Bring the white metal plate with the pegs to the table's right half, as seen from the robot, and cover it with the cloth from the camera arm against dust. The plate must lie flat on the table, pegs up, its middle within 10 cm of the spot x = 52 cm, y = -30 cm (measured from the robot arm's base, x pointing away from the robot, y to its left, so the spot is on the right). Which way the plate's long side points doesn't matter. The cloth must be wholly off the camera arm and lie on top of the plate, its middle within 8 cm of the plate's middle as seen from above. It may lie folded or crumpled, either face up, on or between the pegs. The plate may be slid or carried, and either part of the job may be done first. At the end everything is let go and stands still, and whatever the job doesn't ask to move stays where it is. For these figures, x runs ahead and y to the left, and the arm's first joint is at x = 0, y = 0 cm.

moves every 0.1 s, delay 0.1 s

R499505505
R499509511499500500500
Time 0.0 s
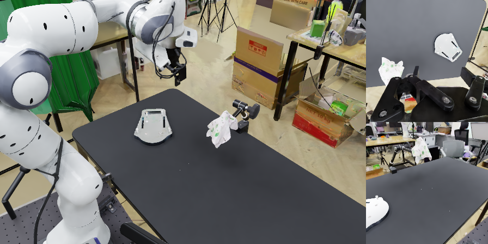C538 R490648498496597525435478573084e410583394

R498522525498501499491
R497534539496502499491
R496549552495503499483
R496560559493503499491
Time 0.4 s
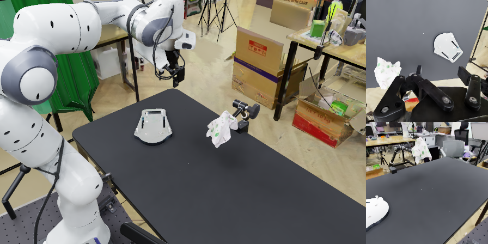C538 R489654504496597524435479573075e413583398

R498566561492503498483
R500568561492503498490
R501568560493503499482
R502568559493503499491
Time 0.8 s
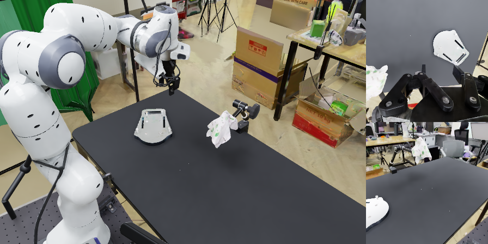C538 R486675520497599516437486577057e423583412

R503570556493503499486
R503572554493504499494
R503574551494504499493
R503575548494503499500
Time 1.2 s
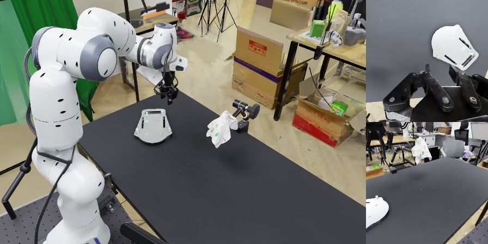C538 R485697534498600508439492579043e436589428

R503574542494503498500
R504572538495503498500
R505566531496502498500
R507560525497502498500
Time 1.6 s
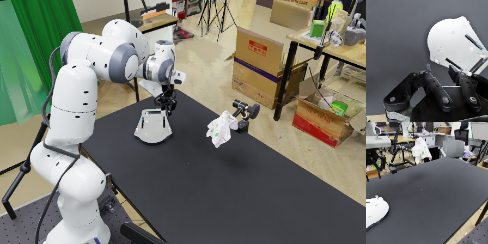C538 R484720544498600502441497581041e446599444

R508547519498501498500
R508537514
R508523511
R507513508
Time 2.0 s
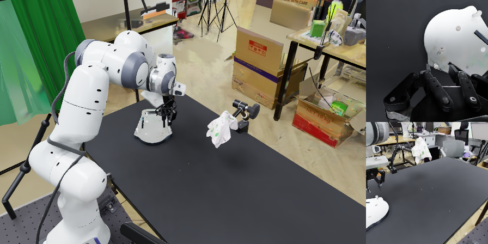C538 R484737548497600499442499581041e451608453

R506504506500501497500
R506499506500501497500
R505497505500501497500
R505497505
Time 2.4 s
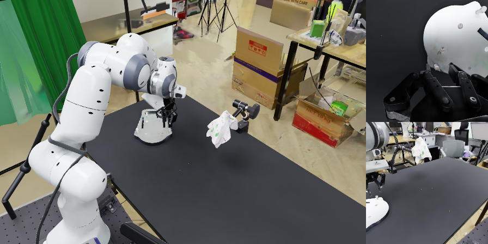C538 R484739549498600499442499581041e452610455

R505498503
R505498503
R504499502
R503499502
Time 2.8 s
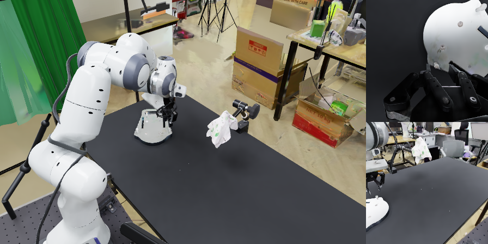C538 R485739550499600499442500582041e451610455

hold
hold
hold
hold
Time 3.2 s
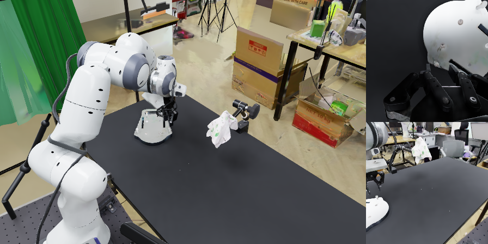C538 R486739550500600499443501582041e451610455

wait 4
R499503500
R499506500
R499508501
R499510501
R500511502
R500510503
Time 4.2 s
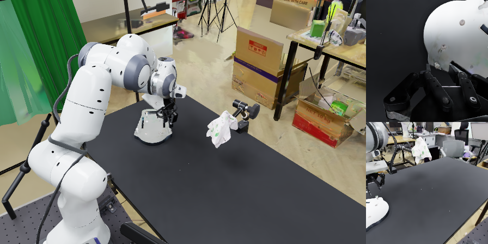C538 R485741550500600498442501582041e452612456

R501510503
R501510503
R501510503
R500510503
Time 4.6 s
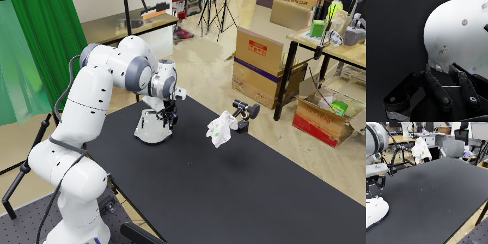C538 R485744550499600498442501582041e452613457

R500510503
R500510503
R501510503
R501510503
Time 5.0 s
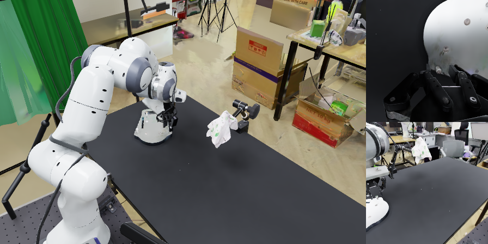C538 R485747550499600498442501582041e453615458

R501510503
R501510503
R501507503
R501504503
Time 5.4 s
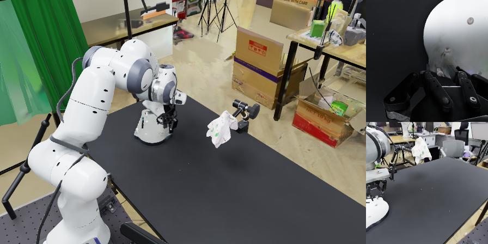C538 R485750550499600498442501582041e453616459

R501501503
R501500503
R500500502
hold
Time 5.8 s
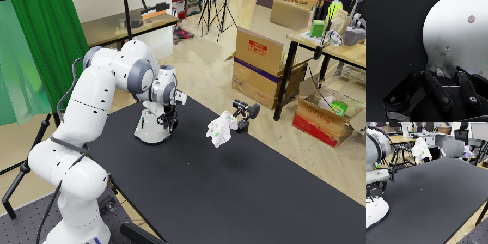C538 R486750550500600499443501582041e453617459

hold
hold
hold
hold
R500500499500500500460
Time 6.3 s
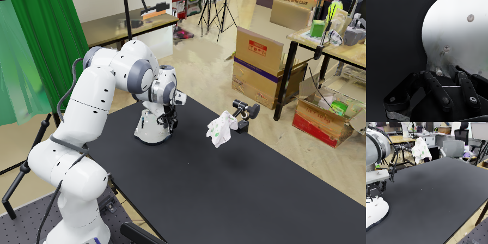C538 R486750551500600499443501582041e453617460

R500500499500500500460
R500500499500500500460
R499500499500500500475
R499500499500500500488
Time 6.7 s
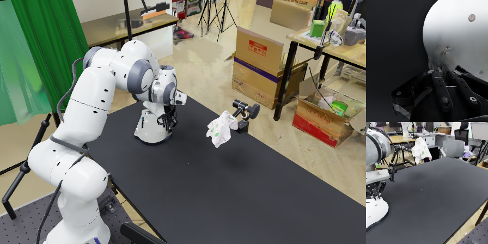C538 R486750551500600499443501582013e453617460

R499500499500500500487
R499500499500500500487
R499500499
R499500499
R499500499
R499500499
R499498499
R499496499
R499491496500502500490
R499487492500504500490
R499484481500511500490
R500480470500516500490
R501480457500522501490
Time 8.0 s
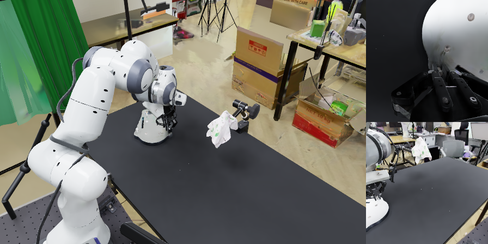C538 R486750549501600500447501585013e453616459

R503479448500525501490
R504479443500526501490
R505479440500525501490
R506479441500523501490
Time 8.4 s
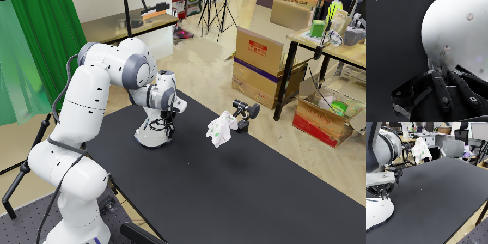C538 R486750538501600499468501595013e451610454

R506479442501521501490
R507479443501519501490
R508479444501518501490
R510479444501516501490
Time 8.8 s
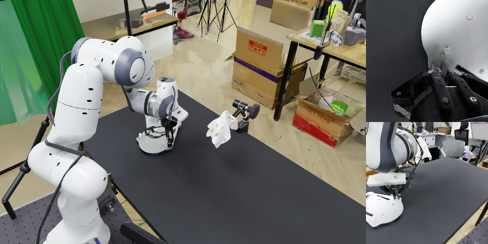C538 R488750522500600499488501599013e449604449

R511479445501514501490
R513479446501512500490
R513479447502510500490
R514479448502509500490
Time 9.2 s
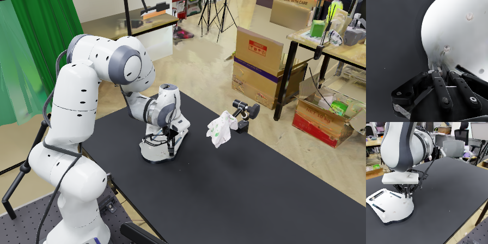C538 R491750507500600498501502600013e448599443

R515480448502507501490
R516479449502505501490
R518479450502503501490
R520479450
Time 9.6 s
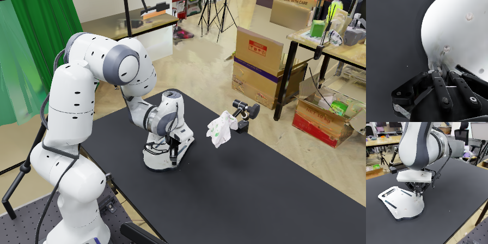C538 R494750493500600498509502600013e448596437

R521479451
R522479452
R523480453
R525480454503498499490
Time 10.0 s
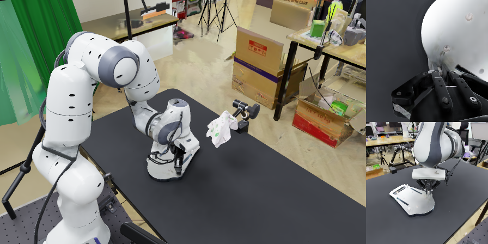C538 R499750478499600497510503599013e450594432

R526480455503497499490
R527480456503496499490
R528480456503495500490
R529480457503495500490
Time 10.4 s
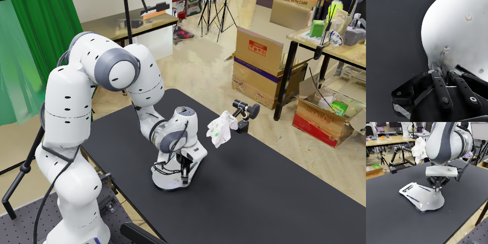C538 R506750465499600497508503600013e451593427

R531480458503494499490
R532480459503494499490
R533480460503494499490
R535480461503494499490
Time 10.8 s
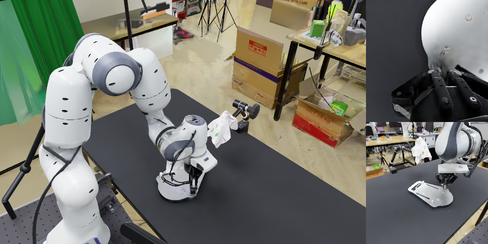C538 R513750452499600497503503600013e454592423

R537481462503493499490
R540481464503492499490
R543481466503492499490
R546482468502492500490
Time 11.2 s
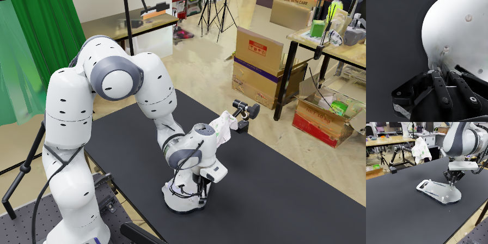C538 R520749440500600498496502600013e456592419

R548484469502492500490
R550487469502492500490
R551488470502492500490
R552489470502491501490
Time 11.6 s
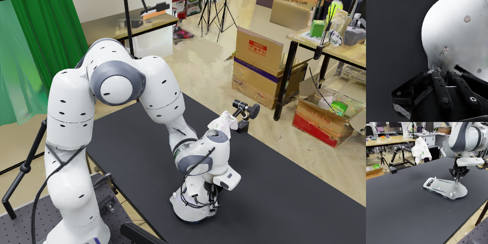C538 R530747429500600498489502599013e459593415

R553489470502491501490
R554489471503491500490
R555489471503491500490
R555489472503491500490
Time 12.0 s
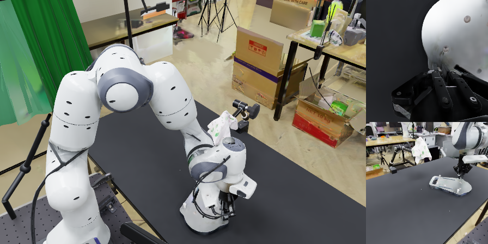C538 R541748420500600497480502598013e465596412

R556488473503491500490
R557488475503491500490
R558487476503491500490
R559487477503491500490
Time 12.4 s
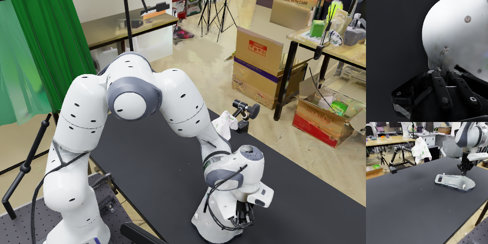C538 R553748411499600497472503596013e471600410

R559487478503491500490
R560487479503491500490
R560487479503491500490
R558487481503491499490
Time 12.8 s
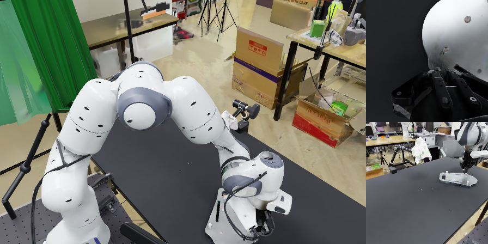C538 R565748403499600497465503594013e478606407

R556487483503491499490
R551486486504492499490
R547486488504493500490
R541487490504494500490
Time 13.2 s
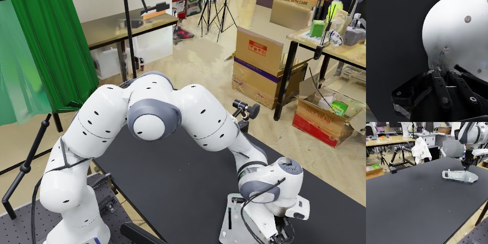C538 R577748397499600497459503591013e483612405

R537488491503495500490
R531490494503495499490
R526491496503496499490
R520493498503496500490
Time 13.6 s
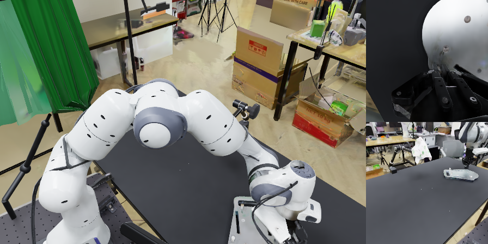C538 R583748395500600497456502590013e486616404

R516495499503497500490
R514497499503497500490
R513498500503498500490
R513498500503498500490
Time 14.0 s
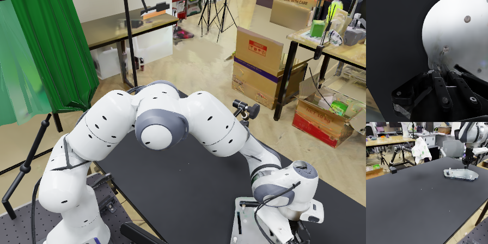C538 R585748394499600497455502589013e487617403

R513499500503498500490
R513499500503498500490
R513499500503498500490
R513499500503498500490
R512499500503498500490
R512499500503498500490
R510499499
R508499500
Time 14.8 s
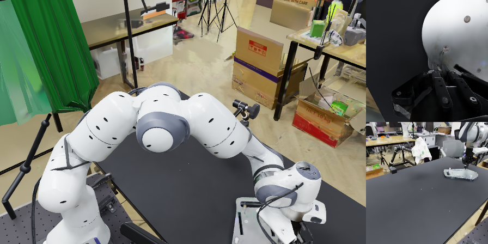C538 R586748394499600498454501589013e488618402

R505499500
R504499501
R502499501
R501499501
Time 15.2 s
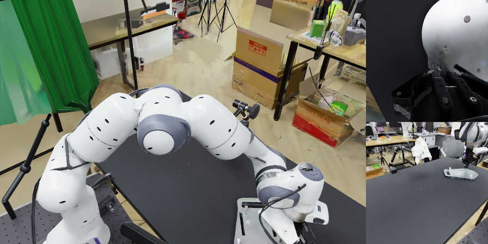C538 R588748394499600499453500589013e489619402

hold
hold
hold
R500499501500500499529
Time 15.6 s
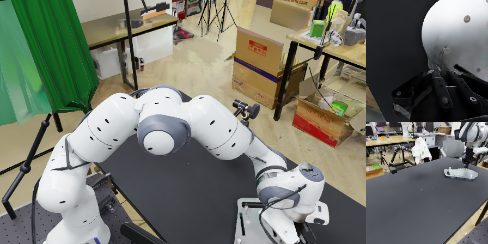C538 R588748394499600500453500588013e489619402

R499500500500500499529
R499495500500500499529
R498492500500500500520
R495480501500500500509
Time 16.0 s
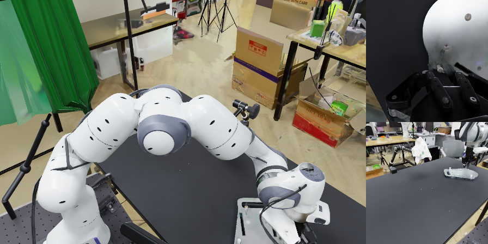C538 R589747394500600500454500589037e489619402

R492468502
R486449507
R480432512500499503500
R471419522500498503511
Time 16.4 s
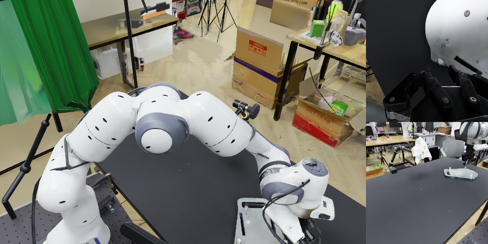C538 R592740394502600500454501589042e486616402

R464414530499498503511
R454419540499498503520
R446426546498498503510
R441435551497499503518
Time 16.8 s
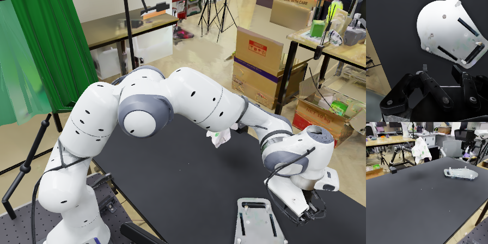C538 R589716403502600503451499587058e477605404

R438441553496499502509
R437448555496499502516
R437452556496499502508
R437458557496500502512
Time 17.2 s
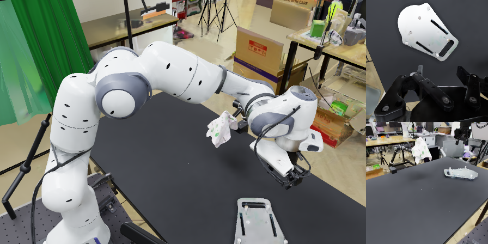C538 R578697423501600504448497585075e464595408

R438462557495500502505
R439467558495500501505
R441471560495500501500
R443477561495500501500
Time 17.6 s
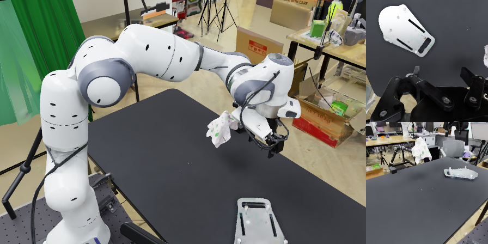C538 R566684445501600505446496584084e453590411

R445482561494500501500
R450490561494500500500
R454495562494500500500
R461504558495501500500
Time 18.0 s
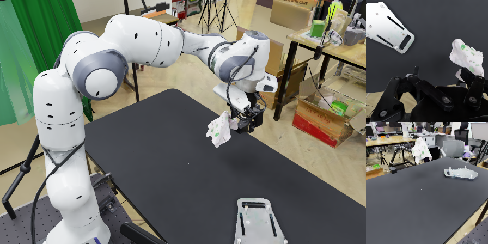C538 R553678469500600504444496583084e448588414

R468510554495501500500
R480519544495502500500
R490527537495502499500
R499531526495502499500
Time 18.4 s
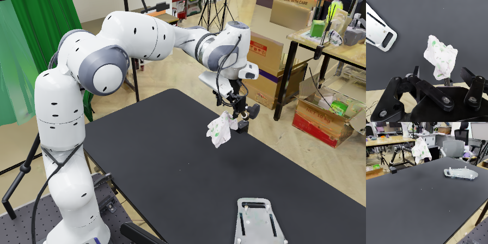C538 R544679488499600504443496582084e447589418

R503532518495502499500
R504525509495502498500
R504518503495502498500
R502510499496502498500
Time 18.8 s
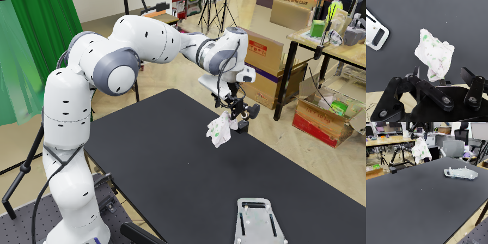C538 R544687495498600503443496582084e452591422

R500505497496502498500
R499503496496502497500
R498503495496502497500
R497504495496502498500
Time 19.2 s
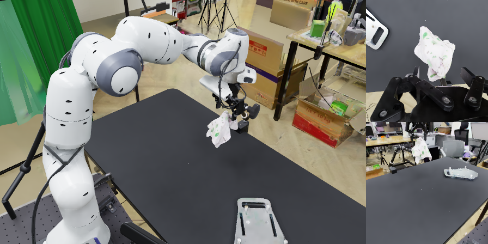C538 R545688496498600503443496582084e453592423

R497504495496502498500
R496504496496502498500
R496504496497501499500
R497503496
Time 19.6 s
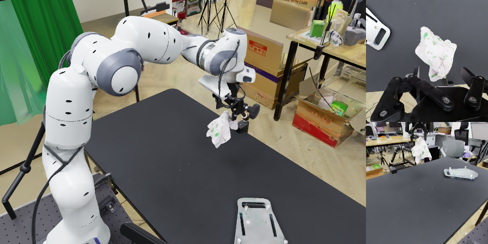C538 R545689496500600501445499583084e453592423

R498502496
R500500496
R501499497
R500498499
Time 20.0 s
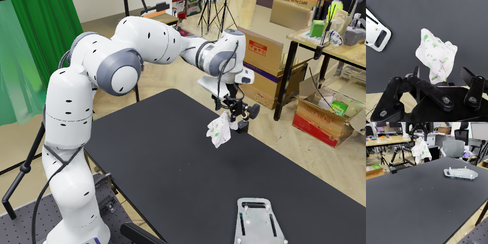C538 R544690495499600499445500584084e453592424

R499498500
R499498500
R499498500
R499498499
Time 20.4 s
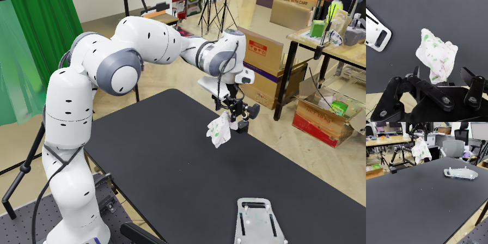C538 R544690495500600499445500584084e453592424

R499498499
R499498499
R499498499
hold
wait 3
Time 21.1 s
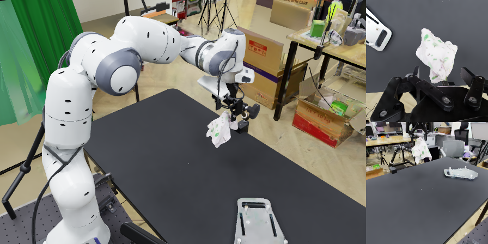C538 R544689495500600499445500584084e453592423

hold
hold
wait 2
R500500500501500500460
R500500500501500500460
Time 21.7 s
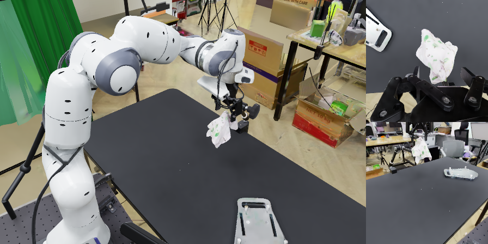C538 R544689495500600499445500584084e453592423

R500500500501500500460
R500500501500500500460
R500500501500500500460
R500500501500500500460
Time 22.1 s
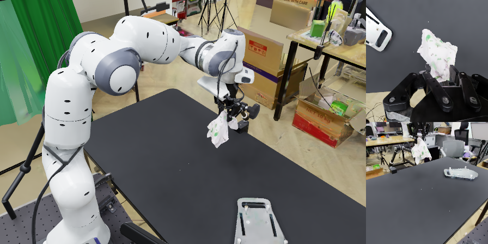C538 R544689494500600499445501583036e452592423

R500500501500500500472
R500500501500500500484
R500500501500500500484
R500500501500500500484
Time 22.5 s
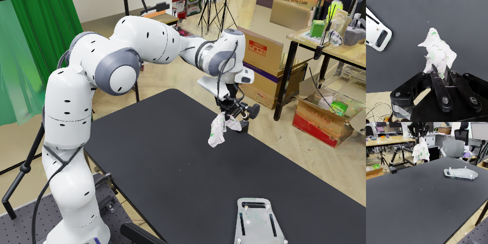C538 R544689494500600499445501583017e452592423

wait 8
R500495501
R500490501
R500475501
R500462500
R500446496
R501435491
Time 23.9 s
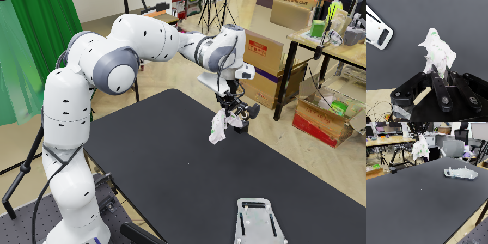C538 R545683495501600500445501583017e451591422

R505435477
R509440464
R516456444500497502490
R519471431501494503490
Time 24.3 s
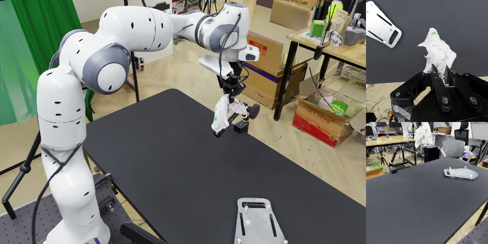C538 R546664488503600499445502583017e447589419

R521489422501488503490
R520503418501482503490
R517517419501477503490
R515525422501473503490
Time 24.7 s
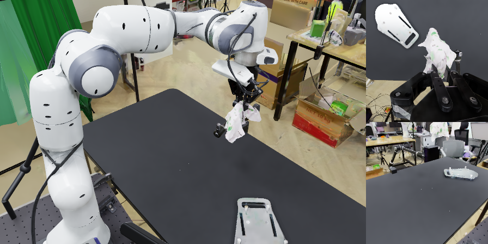C538 R554659465502600499434502575017e445587413

R515533427501471502490
R515539430502471501490
R514546435502471501490
R513552438502470501490
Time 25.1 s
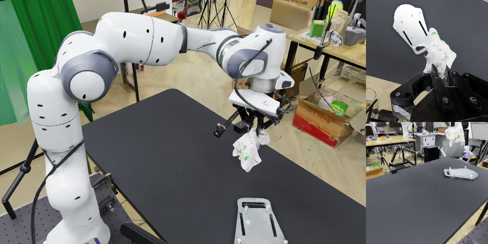C538 R560669440501600498414502552017e445586409

R513559444502470501490
R514565450502470501490
R515571458501472501490
R515574464501474502490
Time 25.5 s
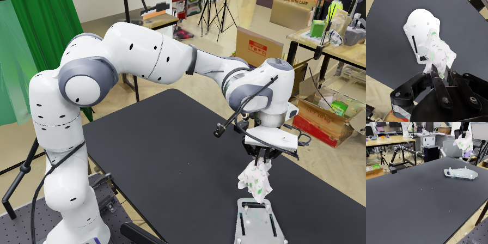C538 R563685421501600499402501522017e448587406

R513572473501478502490
R512569479501482502490
R510561486501488501490
R509555490502492501490
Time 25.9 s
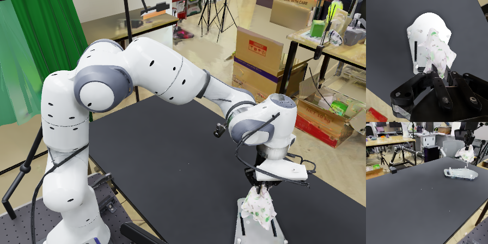C538 R566705412500600498400500499017e457591406

R507545494502496501490
R506538496
R505531497
R504527499
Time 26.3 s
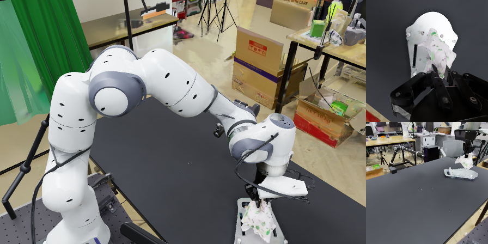C538 R567718410500600499400500494017e463594407

R504524499
R504522499
R503519499
R503516499
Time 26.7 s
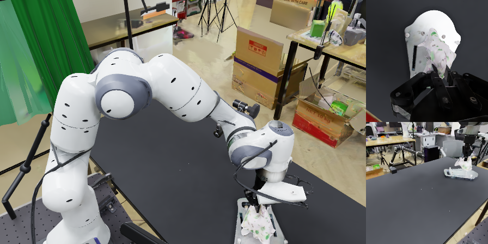C538 R567724409500600499400500494017e466596407

R503512500
R503509500
R502509500
R502509500
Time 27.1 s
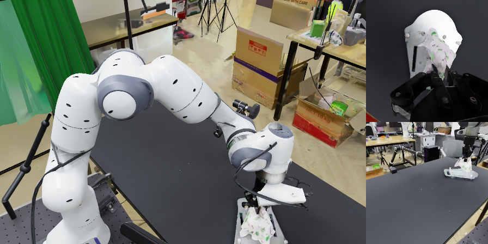C538 R567725409500600499400500494017e467597407

R502509500
R502508500
R502505501
R504501502
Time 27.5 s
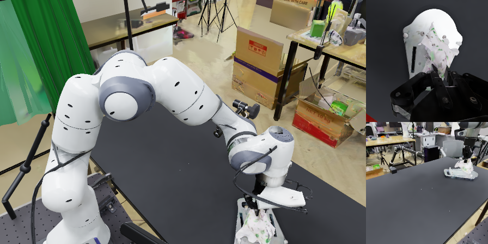C538 R567727409499600500400499494016e468597407

R504497502
R503495502
R501495501
R499497500
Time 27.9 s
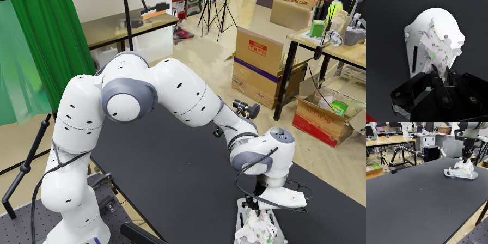C538 R568728409500600500400500494016e469598407

R498498500
R497498499
R497498499
R497498499
R497498500
R497498500
R498498500
R498498500
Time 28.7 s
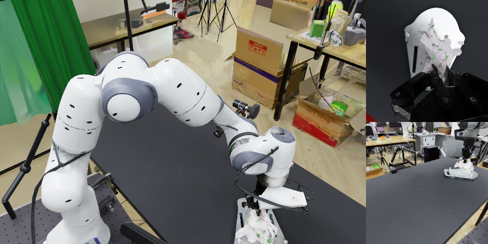C538 R568728409500600500400500494016e469598407

R499498500
R499498500
R499498500
R499498500
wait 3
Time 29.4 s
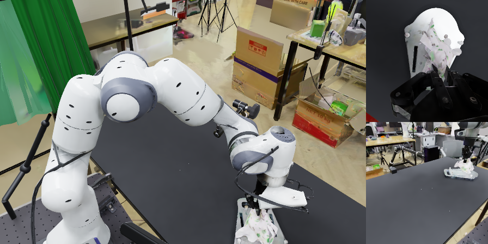C538 R568727409500600500400500494016e468598407

hold
hold
R499501500500500500540
R499501500500500500540
R499500500500500500540
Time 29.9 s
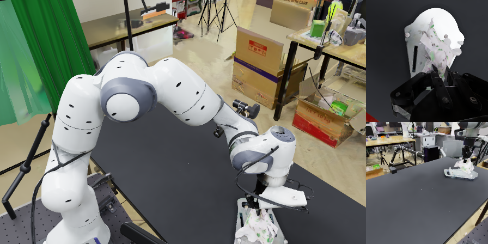C538 R568727409500600500400500494021e468598407

R499500500500500500540
R499496500500500500540
R499493500500500500535
R499481500500500500524
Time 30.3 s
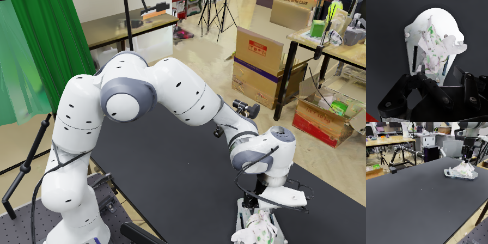C538 R568727409499600500400499494066e468598407

R499470500500500500512
R500454499
R501442499
R502439498
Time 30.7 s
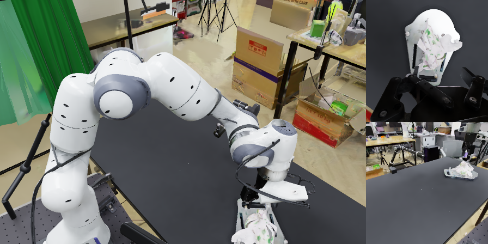C538 R567719410499600501400499494084e464595406

R503442497
R504457496
R505471495
R506487494
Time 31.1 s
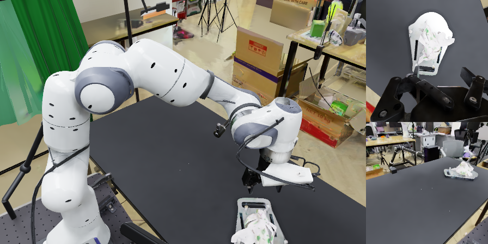C538 R566702411500600503400500494084e457591405

R506497494497500500500
R507501494497500500500
R507501494497500500500
R507501494497500500500
R507501494497500500500
R507501495
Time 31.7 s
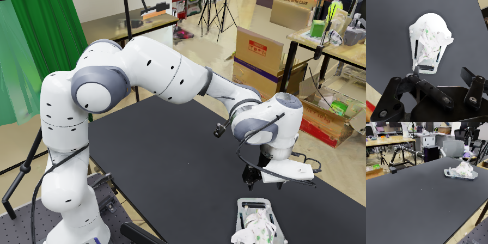C538 R566699410500600502400500493084e455590405

R506502497
R505503499
R504504501
R503504501
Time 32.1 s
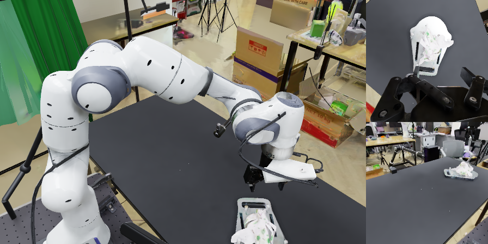C538 R567699409500600501400500493084e456590405

R502502501
hold
hold
hold
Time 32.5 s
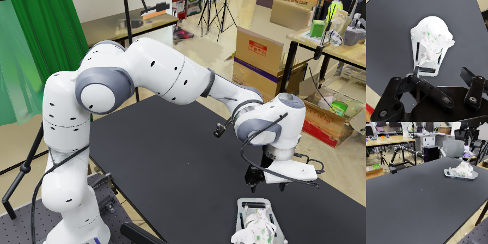C538 R568700409499600500400499494084e457591405

hold
hold
hold
hold
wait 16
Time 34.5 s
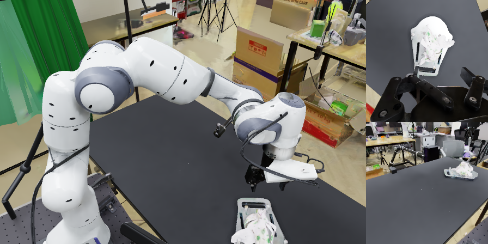C538 R568699409500600500400500494084e457591405

done
